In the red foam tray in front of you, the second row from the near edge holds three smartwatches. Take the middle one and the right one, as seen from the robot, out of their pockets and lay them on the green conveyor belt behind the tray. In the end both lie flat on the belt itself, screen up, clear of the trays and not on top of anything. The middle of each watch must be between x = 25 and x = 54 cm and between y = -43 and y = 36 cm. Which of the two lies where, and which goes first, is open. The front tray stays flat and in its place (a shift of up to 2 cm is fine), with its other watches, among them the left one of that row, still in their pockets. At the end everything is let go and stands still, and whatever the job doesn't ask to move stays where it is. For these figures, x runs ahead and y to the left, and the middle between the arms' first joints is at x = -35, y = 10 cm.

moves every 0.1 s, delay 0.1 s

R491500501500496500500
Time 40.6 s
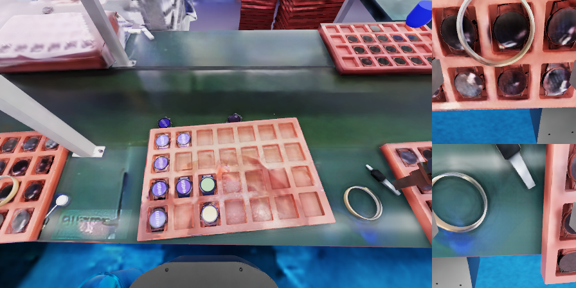C561 R605592275501600501600499502090e613577217 L366592271498600498600502501090e360577216

R485502502500493499500
R468502505501488500500
R454502506502485500500
R445502507508479502500
R441502508512475504500e488507489
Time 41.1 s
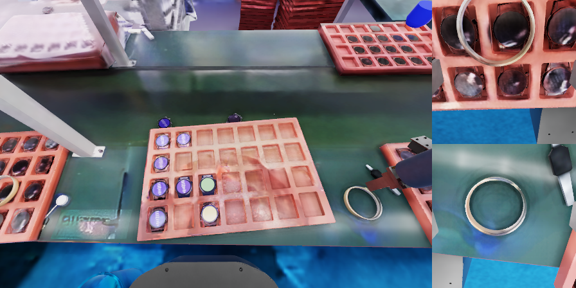C561 R587592277499600505597500524090e607578217 L366592271498600498600502501090e360577216

R439503506515473507500e494510481
R439503506517471510500
R439503505518472513500
R438504504518473516500
R438504501516476519500
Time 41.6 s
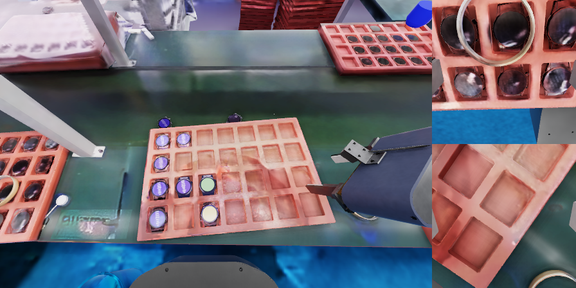C561 R552592282470590530569500572090e602583205 L366592271498600498600502501090e360577216

R439504500513479520500
R440504499511484520500
R439504498509488520500
R438505496507494517500
R440504495505499515500
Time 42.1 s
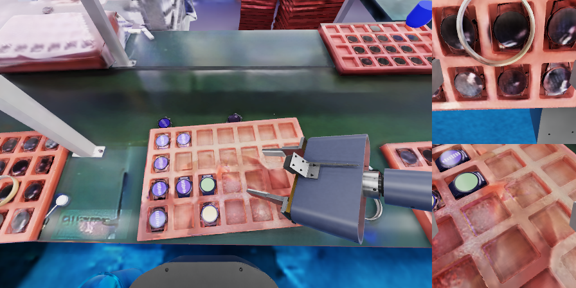C561 R517591282429562533541499591090e597587186 L366592271498600498600502501090e360577216

R448510493503500510500
R457515494501501506500
R474518496
R488519497
R496513499
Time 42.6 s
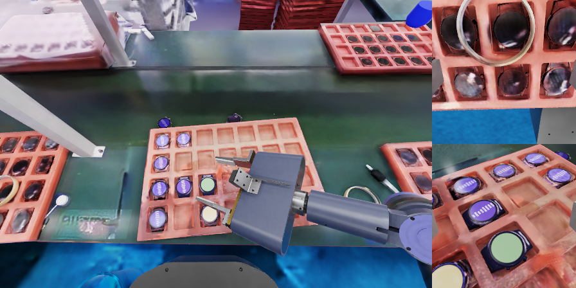C561 R494595279420549535541500591090e586588175 L366592271498600498600502501090e360577216

R500507499
R502505499
R502505500
R502505500
R502505499
R501504500
R500502500
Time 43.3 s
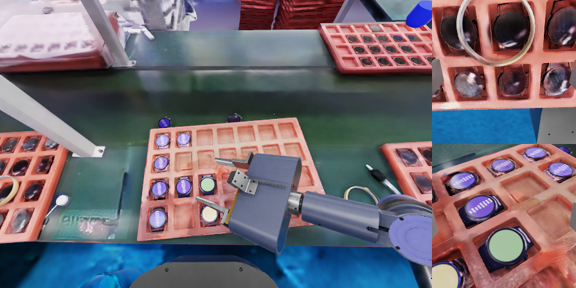C561 R494597280421549536541500591090e586588174 L366592271498600498600502501090e360577216

hold
hold
hold
R502507500501500500460
R504512500501501500460
R501514500500501500475
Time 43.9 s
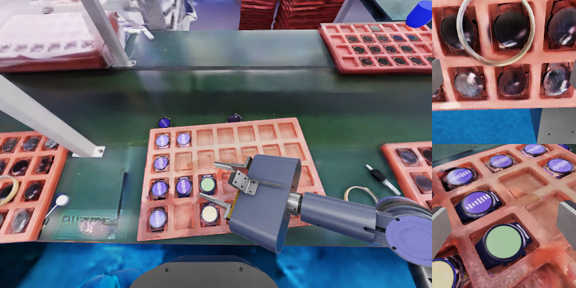C561 R495599280421549536542500591063e586588174 L366592271498600498600502501090e360577216

R497513501500500500492
R495510502
R494507503
R496503501
hold
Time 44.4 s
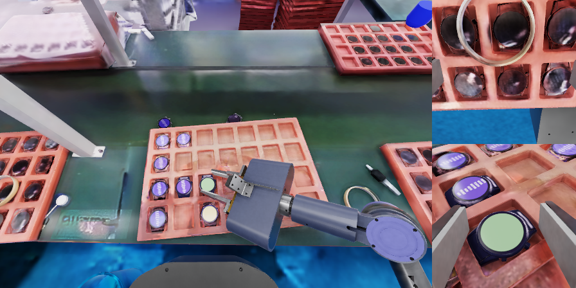C561 R493605280421550537542500591047e586588172 L366592271498600498600502501090e360577216

hold
hold
R497500501
R494501502
R495502502
R497502501
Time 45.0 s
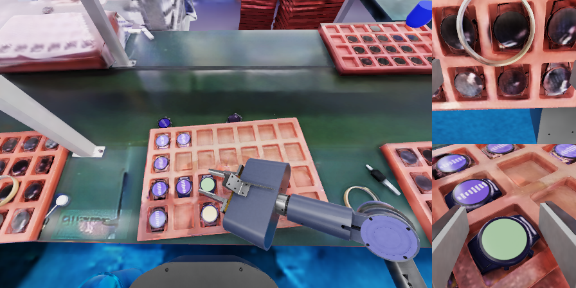C561 R492605281421549537542500591047e585588173 L366592271498600498600502501090e360577216

R497503501
R496503502
R498504501
R499504500
R500503499
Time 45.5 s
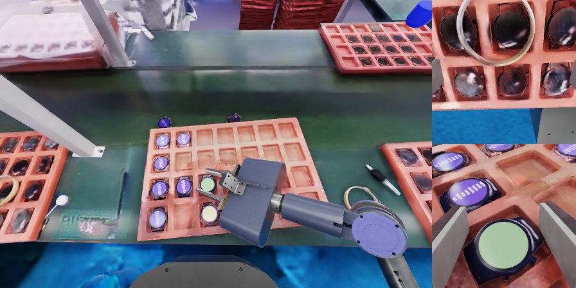C561 R490607282421549537542500591047e584588173 L366592271498600498600502501090e360577216

R501502499
R500501500499500500495
R500501500499500500495
R500500500500500500495
R500500500500500500495
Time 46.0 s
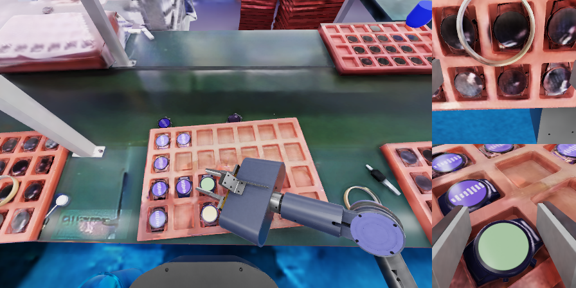C561 R490607282421549537542499591044e584588174 L366592271498600498600502501090e360577216

R500501500500500500495
R500500500500500500508
hold
hold
hold
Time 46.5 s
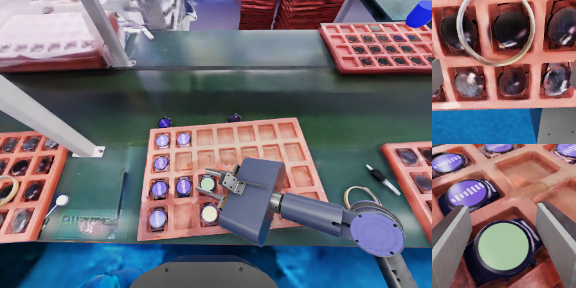C561 R490607282421549537542500591043e584588174 L366592271498600498600502501090e360577216

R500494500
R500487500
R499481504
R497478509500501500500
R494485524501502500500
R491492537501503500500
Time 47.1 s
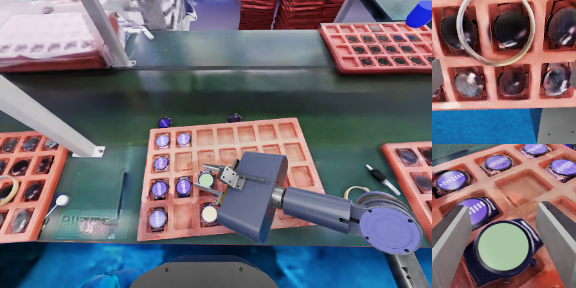C561 R489600284422550537542500591043e582587178 L366592271498600498600502501090e360577216

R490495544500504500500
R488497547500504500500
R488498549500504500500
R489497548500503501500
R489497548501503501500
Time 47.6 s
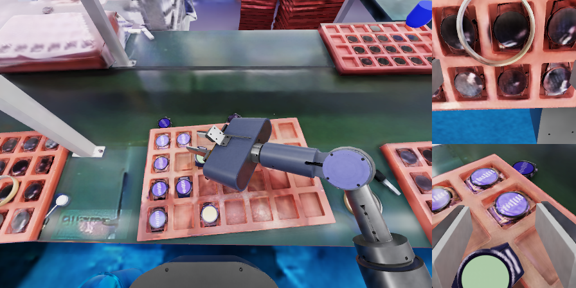C561 R483599308424550542549500587042e573583196 L366592271498600498600502501090e360577216

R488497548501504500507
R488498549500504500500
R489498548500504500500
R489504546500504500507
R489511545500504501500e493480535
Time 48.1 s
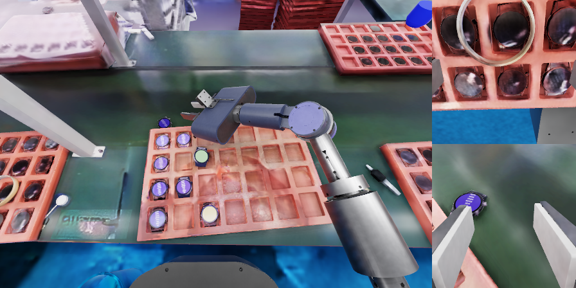C561 R477600334428550547555500583039e566575215 L366592271498600498600502501090e360577216

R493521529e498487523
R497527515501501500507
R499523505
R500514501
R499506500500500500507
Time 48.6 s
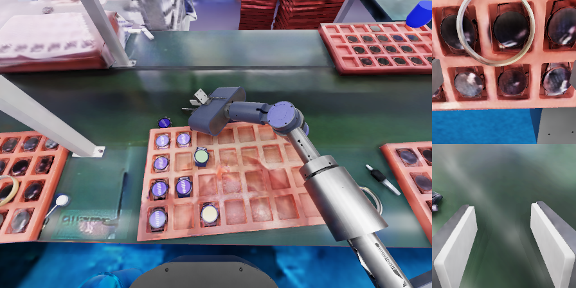C561 R475612344429550550558500582036e564570224 L366592271498600498600502501090e360577216

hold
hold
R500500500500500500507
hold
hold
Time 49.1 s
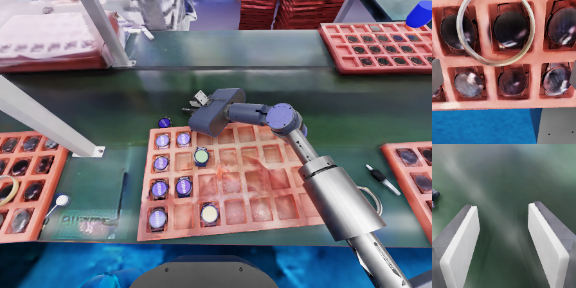C561 R475613345429550550558500582033e564570224 L366592271498600498600502501090e360577216

R500499500500500500507
R500492500500500500530
R500486500500500500531
R500475500500499500514
R500465500500498500500
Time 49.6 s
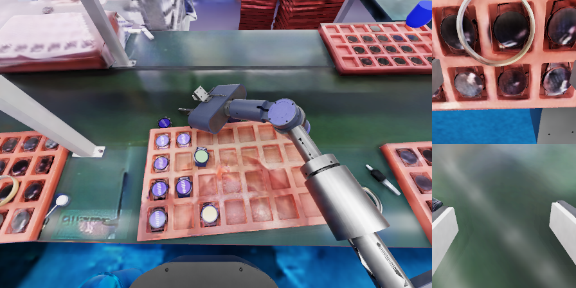C561 R475608345429549550558500582062e565570224 L366592271498600498600502501090e360577216

R503469489500497500500
R507477478500497500500
R511490465500496500500
R513500454500495500500
R514502450500495500500
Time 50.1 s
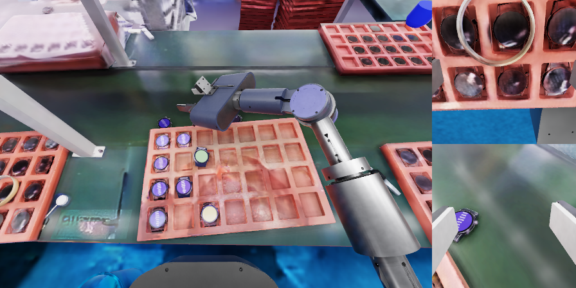C561 R478594334426549546552499585062e568574218 L366592271498600498600502501090e360577216

R514502450500495500500
R514503451499497500500
R514502452499498499500
R511502460
R510502467
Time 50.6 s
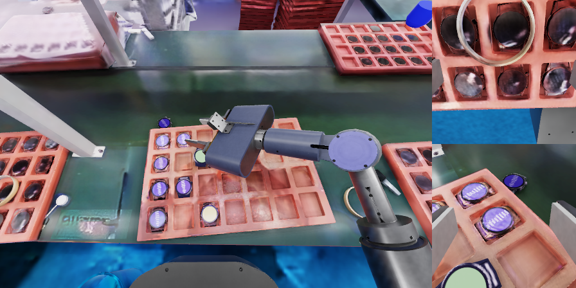C561 R485595308423549541547500588062e576583200 L366592271498600498600502501090e360577216

R507503476
R504502485
R502502493
R501501498
hold
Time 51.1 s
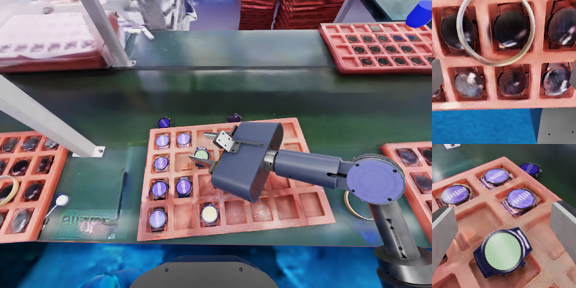C561 R488595300423549541547499589062e579586190 L366592271498600498600502501090e360577216

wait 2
R498502503500505500494
R495503506499510499494
R493506508498520497500
R493510509498528496500
R493509502499517498500e481497480
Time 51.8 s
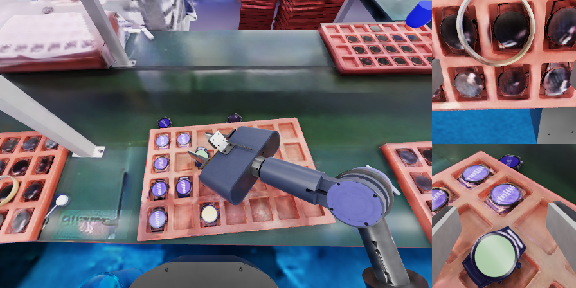C561 R487598303436553556566500575057e572585184 L366592271498600498600502501090e360577216

R496507498500504500500e510503501
R501505500
hold
hold
hold
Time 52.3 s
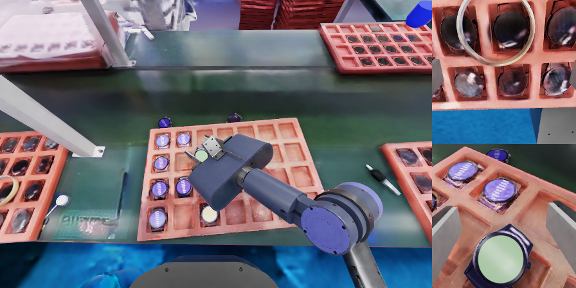C561 R486601303442554561573500569057e569585179 L366592271498600498600502501090e360577216

hold
R500502500
R499504499
R500506498
R501508497e516504504
R501507497e518504507
R502506499
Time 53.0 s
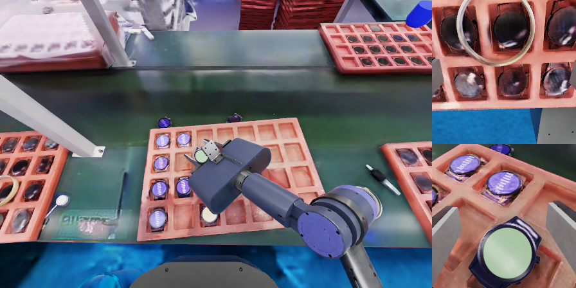C561 R486604301442554561573500568057e572586179 L366592271498600498600502501090e360577216

R502504501
R500503500
R500501500500500500495
R500500500500500500495e505501504
R500500500500500499495e505501504
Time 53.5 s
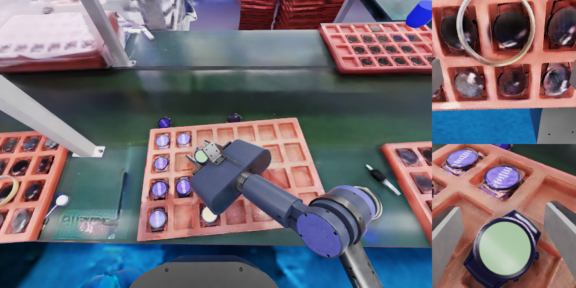C561 R486605301442554561573500568054e574586180 L366592271498600498600502501090e360577216

R501500500500500499495
R500500500500500500495
R500500500500500500495
R500500500500500500495
R499500500500500500495
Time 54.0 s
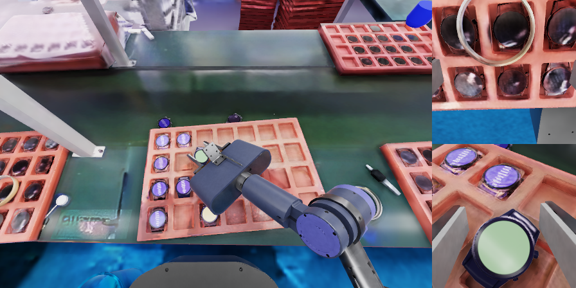C561 R486605302443554562573500568047e575586181 L366592271498600498600502501090e360577216

R500500500500500500495
R500500500500500500495
R500500500500500500495
R500500500500500500495
R500500500500500500495
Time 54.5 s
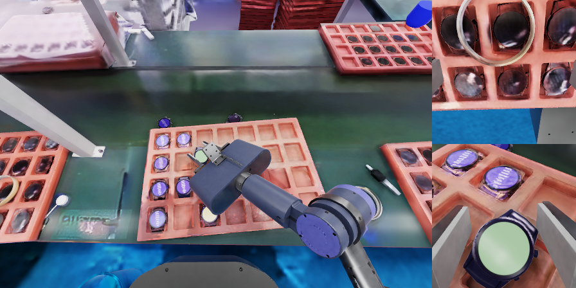C561 R486605302442554562573500568044e575587181 L366592271498600498600502501090e360577216

R500500500500500500507
hold
hold
hold
R500494500
R500489500
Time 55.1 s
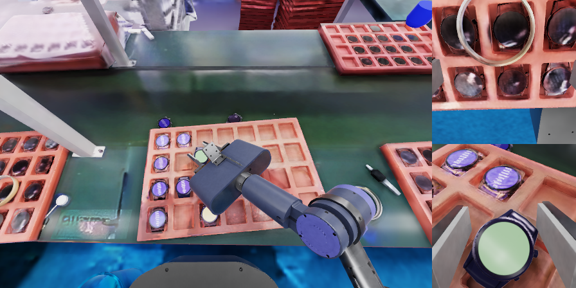C561 R486605301442554561573500568044e575586182 L366592271498600498600502501090e360577216

R498486508499500499500
R496486516499501498500
R492490529498502496500e488492538
R490495540497502493500e485487551
R488496552497503491500
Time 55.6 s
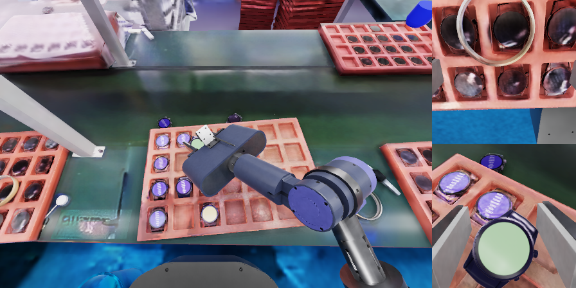C561 R483600310446559561574499567044e570583193 L366592271498600498600502501090e360577216

R486497557496504490500
R485498558496503490500
R485498557497503490500e480459564
R488508547497503491500e486462554
R492517537498502492507
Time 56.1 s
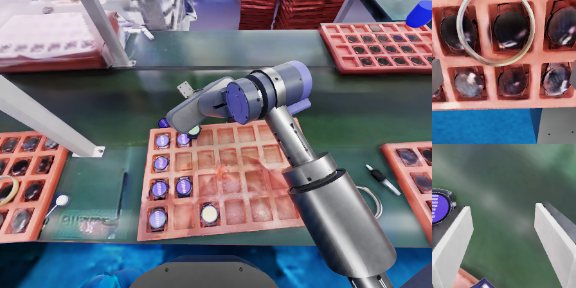C561 R476601339462572558577490563042e557568223 L366592271498600498600502501090e360577216

R500500500500500500500
R500500500500500500500
R498509508499501498507
R499502504
hold
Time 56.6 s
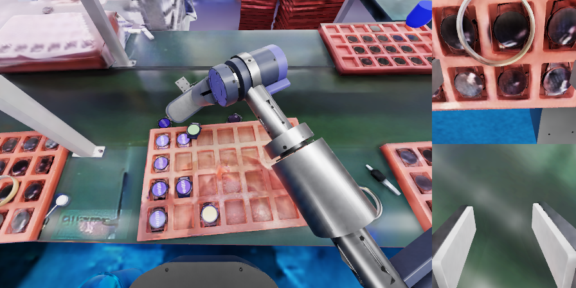C561 R475605345467575557578487562038e554561231 L366592271498600498600502501090e360577216

R500500500500499500507
hold
hold
R500500500500500500507
hold
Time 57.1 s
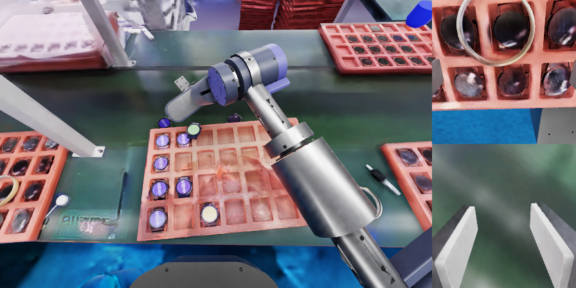C561 R474605345467575557577487562035e554561231 L366592271498600498600502501090e360577216

hold
R500500500500500500507
R500495498501503501522
R501490496502506501524
R502484492505514503508
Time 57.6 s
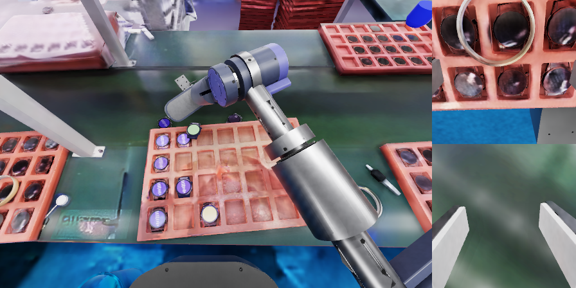C561 R475603345468574559580487559052e553562229 L366592271498600498600502501090e360577216

R504479488508522506500
R505485479511527507500e490515468
R506491473513532508500e486511468
R506497471512531508500
R507501471511528506500
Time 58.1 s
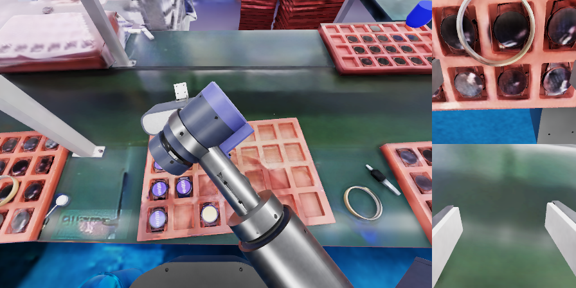C561 R479596336495558581599494511056e548567215 L366592271498600498600502501090e360577216

R505504473508519504500e489499490
R504506477505511501500e501502499
R505508487502505500500
R503508494
R501505497
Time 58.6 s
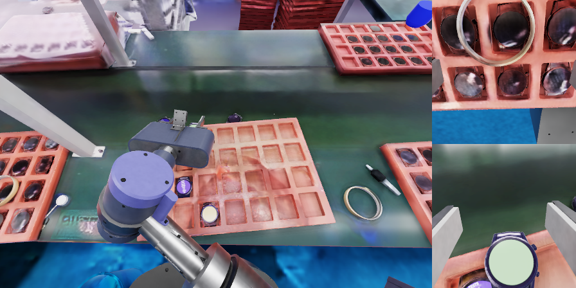C561 R482599324514551585599501483056e543568209 L366592271498600498600502501090e360577216

Re505501506
Re504500507
hold
hold
hold
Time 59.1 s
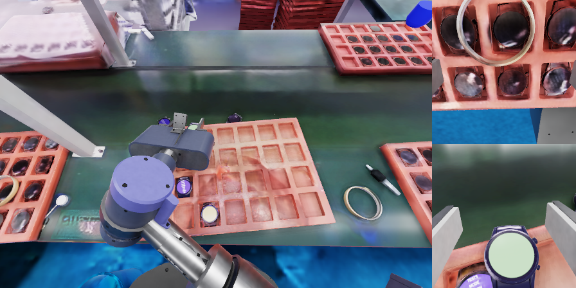C561 R481600323513551585599500484056e545569210 L366592271498600498600502501090e360577216

R502503499
R503505498
R503507498
R502509499e510501511
R501508499e510500514
R500505500
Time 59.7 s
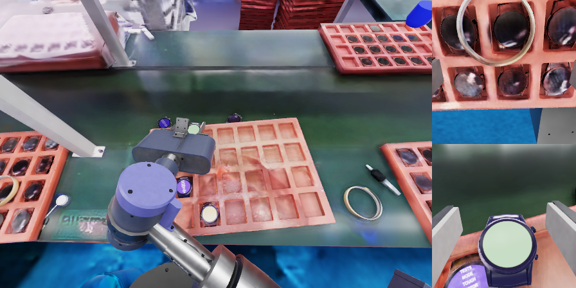C561 R482604322513551585599501484056e547570211 L366592271498600498600502501090e360577216

R500502501500500500495
R500501500500500500495
R500500500500500500490
R500500500500500500490
R500500500500500500490
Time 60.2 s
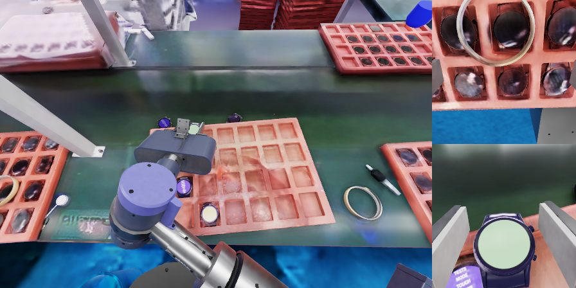C561 R482605323514551585599500484046e548569213 L366592271498600498600502501090e360577216

R501500500500500500490
R500500500500500500490
R500501500500500500495
R500500500500500500495
R500500500500500500495
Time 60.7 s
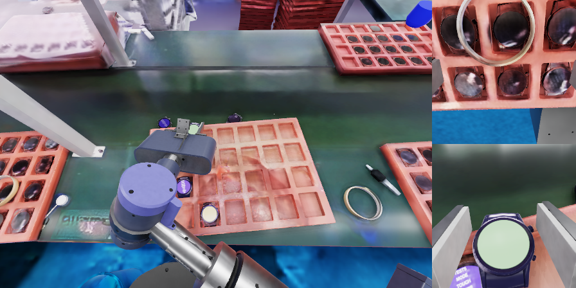C561 R482605322514551585599500484044e548569213 L366592271498600498600502501090e360577216

R500500500500500500505
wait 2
R500495501
R501490502
R505492512500498500500
R509495522500497500500e517499521
R513498529500495500500e523499526
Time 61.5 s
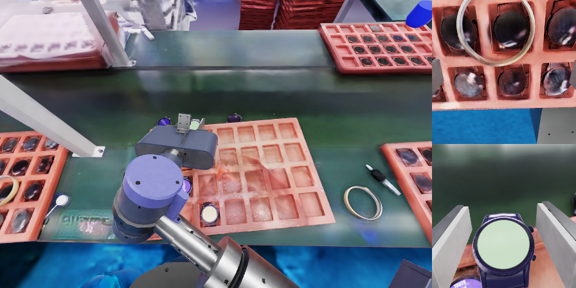C561 R484602326512551585599500486044e550569215 L366592271498600498600502501090e360577216

R516498533501494500500
R516503532501494500500
R515507532500494500500
R514512530500494500500
R513517528500494500500
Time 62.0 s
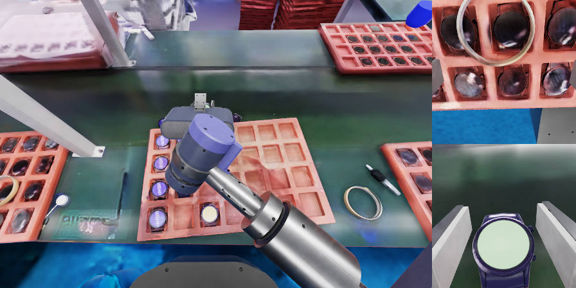C561 R490604342502550587600501498044e561569225 L366592271498600498600502501090e360577216

R510518522500495500500
R509517518500496500500
R505514510
R502510503
R500505501
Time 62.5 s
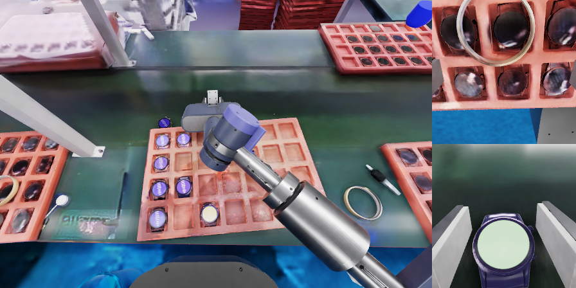C561 R495612352496550586600500505044e567569229 L366592271498600498600502501090e360577216

hold
hold
hold
hold
R500500500500500500517
R500500500500500500517
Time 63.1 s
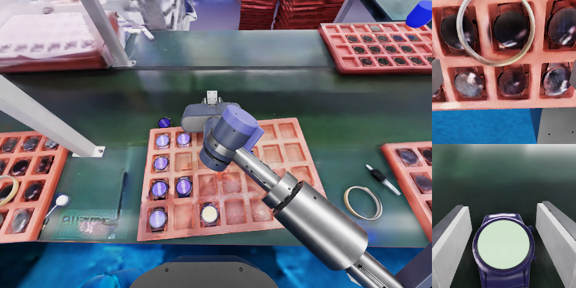C561 R495613352496550586600500505049e567569229 L366592271498600498600502501090e360577216

R500500500500500500505
hold
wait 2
R500490500
R500480500
R499471493500495500500
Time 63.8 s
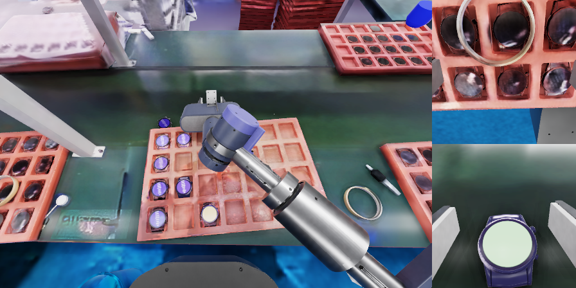C561 R494610351495550586600501505061e569570228 L366592271498600498600502501090e360577216

R497464486500489500500
R496476465500483501500
R494488447500478500500
R493498439499473500486
R492502436499470500486
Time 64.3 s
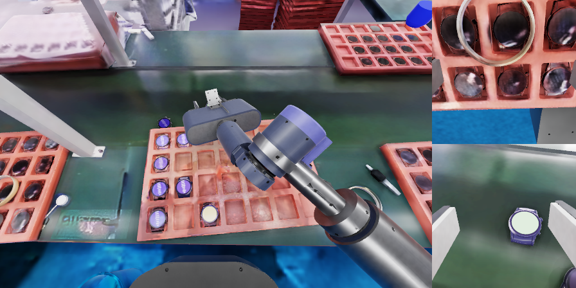C561 R491597334469550581593500536056e588575225 L366592271498600498600502501090e360577216

R493504435500469500495
R493504435500469500500e564490501
R493503435499472500500e554486504
R493502436499474500500
R492503443500479500500
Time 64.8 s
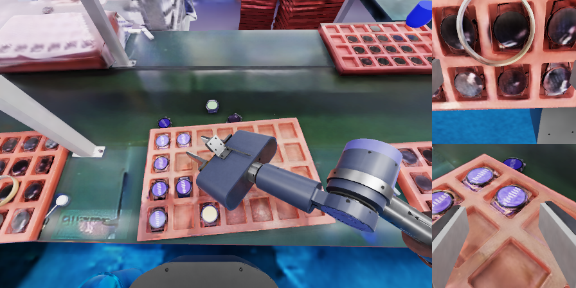C561 R485598298430550551559500581047e619573224 L366592271498600498600502501090e360577216

R492503449500484500500
R490507465500491500500
R488510478499497500500
R489509490e490510491
R492508500e491507494
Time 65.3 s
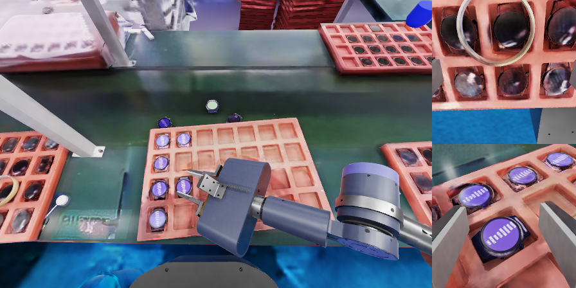C561 R480601278421550536541500591047e626570226 L366592271498600498600502501090e360577216

R493508502
R493507502
R496503501
hold
hold
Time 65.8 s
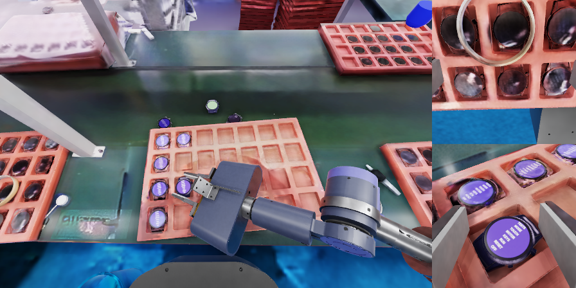C561 R477604278421550535541501591047e623572224 L366592271498600498600502501090e360577216

hold
R500501502
R500503504
R499503503
R497503502
R496503501
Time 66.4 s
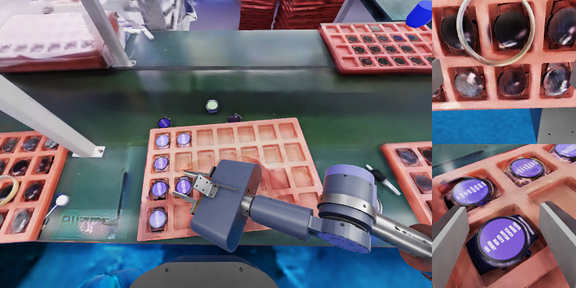C561 R477605280421550536541500591047e623572225 L366592271498600498600502501090e360577216

R495504501
R497504501
R500504500
R500503500e499504493
R500502500e499504493
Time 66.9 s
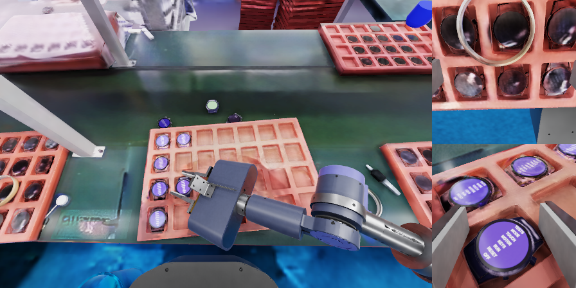C561 R475607280421550536541500591047e621572225 L366592271498600498600502501090e360577216

R500501499500500501495
R501501500500500500495
R501501500500500500495
R500499500500500500495
R500500500500500500495
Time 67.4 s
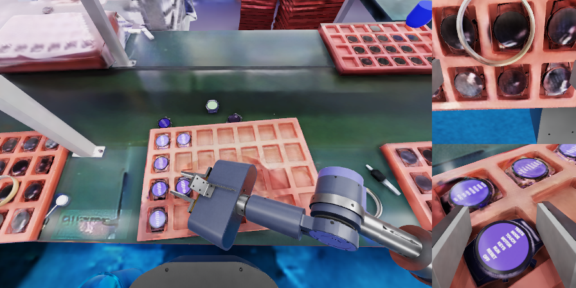C561 R475607280420549536541500591043e621573223 L366592271498600498600502501090e360577216

R500500500500500500508
hold
hold
hold
R500498500500500500506
R500496500
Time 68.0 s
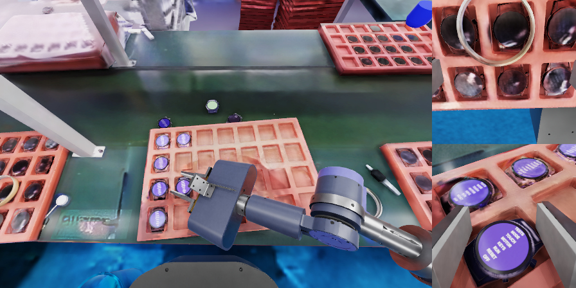C561 R475607280421549536541500591043e621573224 L366592271498600498600502501090e360577216

R500496500
R500496500
R500497500
hold
hold
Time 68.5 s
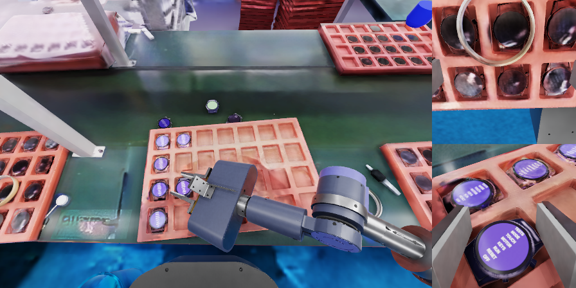C561 R475606279421550535540500591043e621573224 L366592271498600498600502501090e360577216

hold
R500496501
R499492501
R499490505
R499489510
R499492520500501500500
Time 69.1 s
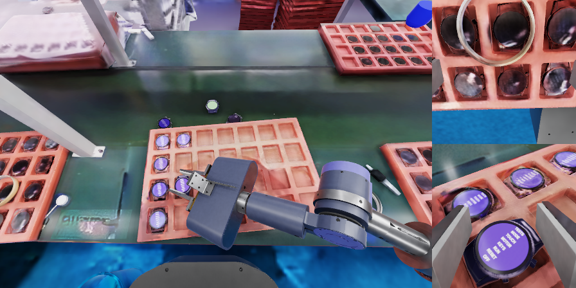C561 R475603281421550535540500591043e620572225 L366592271498600498600502501090e360577216

R498496528500503500500
R498498533500504500500
R498500536500504500500
R498500538500504500500
R498499538501504500500
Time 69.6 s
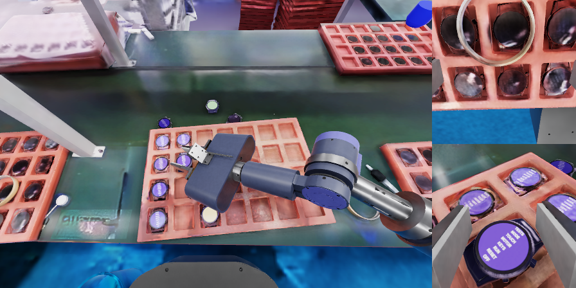C561 R474601298423550540546501589043e615569232 L366592271498600498600502501090e360577216

R497499537501504500500e484498508
R497499536500504500500e482498507
R497499536499504501500
R498498537500504501500
R498499536500505500500
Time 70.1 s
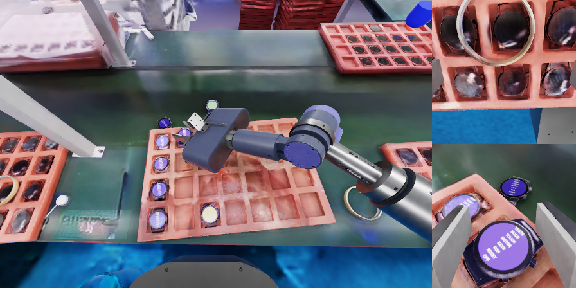C561 R473601318426550546553501585043e607567238 L366592271498600498600502501090e360577216

R498499537500505500500
R497500537500504500500
R497501537500504500500
R497508531500503500500
R498516526500503500500e477500500
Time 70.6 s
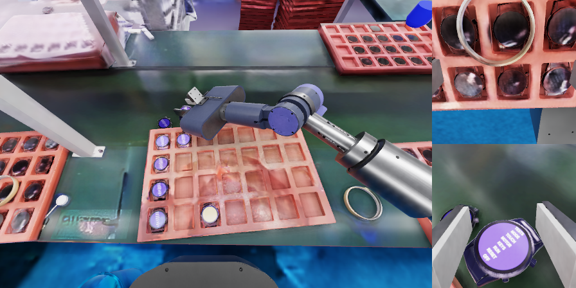C561 R472602338431550552560501580043e598562244 L366592271498600498600502501090e360577216

R498519518e480504496
R499522511
R499517505
R499510500
R499505500
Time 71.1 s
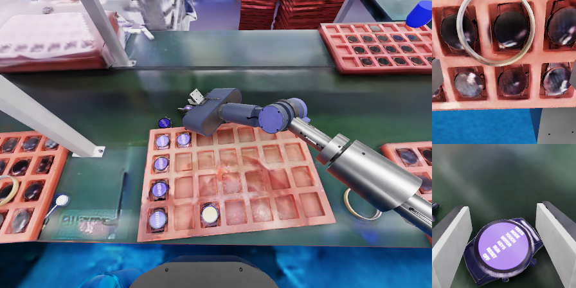C561 R472612345432550553562501579043e590562244 L366592271498600498600502501090e360577216

hold
hold
hold
hold
R500500500500500500519
R500500500500500500519
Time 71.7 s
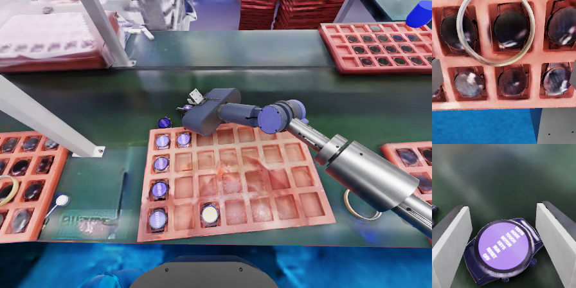C561 R472612346432550553562501579050e589562244 L366592271498600498600502501090e360577216

R500500500500500500506
hold
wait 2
R500489500
R500479500
R509469493
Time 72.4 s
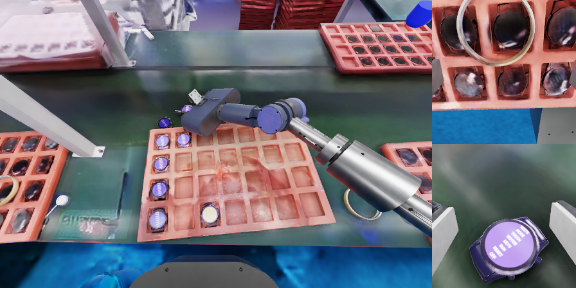C561 R471610345432550553562501579062e591562244 L366592271498600498600502501090e360577216

R519462486
R527468482e533509488
R531478479e533511483
R524487483
R516492489
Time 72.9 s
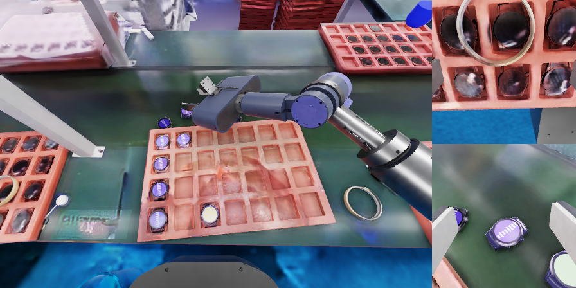C561 R482594337431550553561500579062e604564241 L366592271498600498600502501090e360577216

R509497495
R502499499
hold
hold
hold
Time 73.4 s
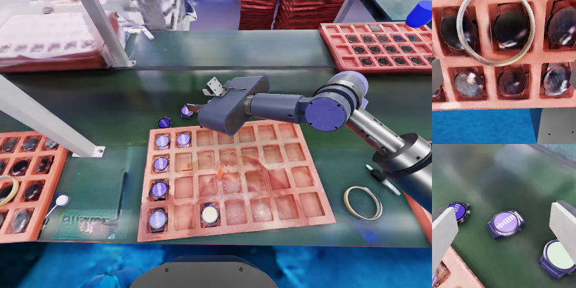C561 R485592334431550553561500579062e608565239 L366592271498600498600502501090e360577216

hold
hold
hold
hold
hold
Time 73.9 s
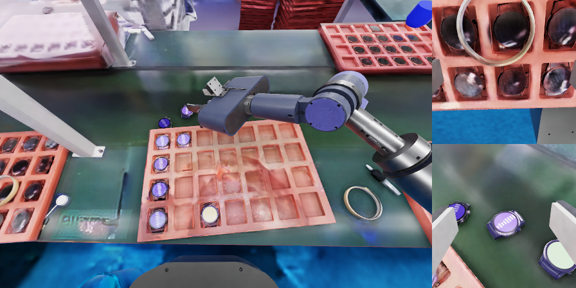C561 R485592334431550553561500579062e608565239 L366592271498600498600502501090e360577216

hold
hold
hold
hold
hold
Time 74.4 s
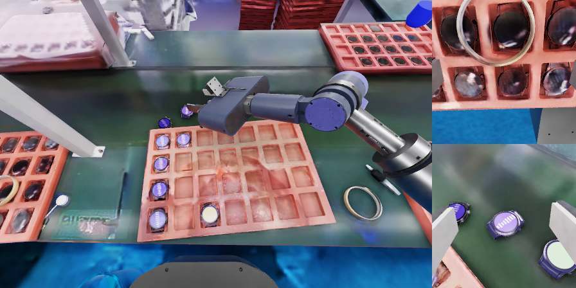C561 R485592334431550553561500579062e608565239 L366592271498600498600502501090e360577216

done
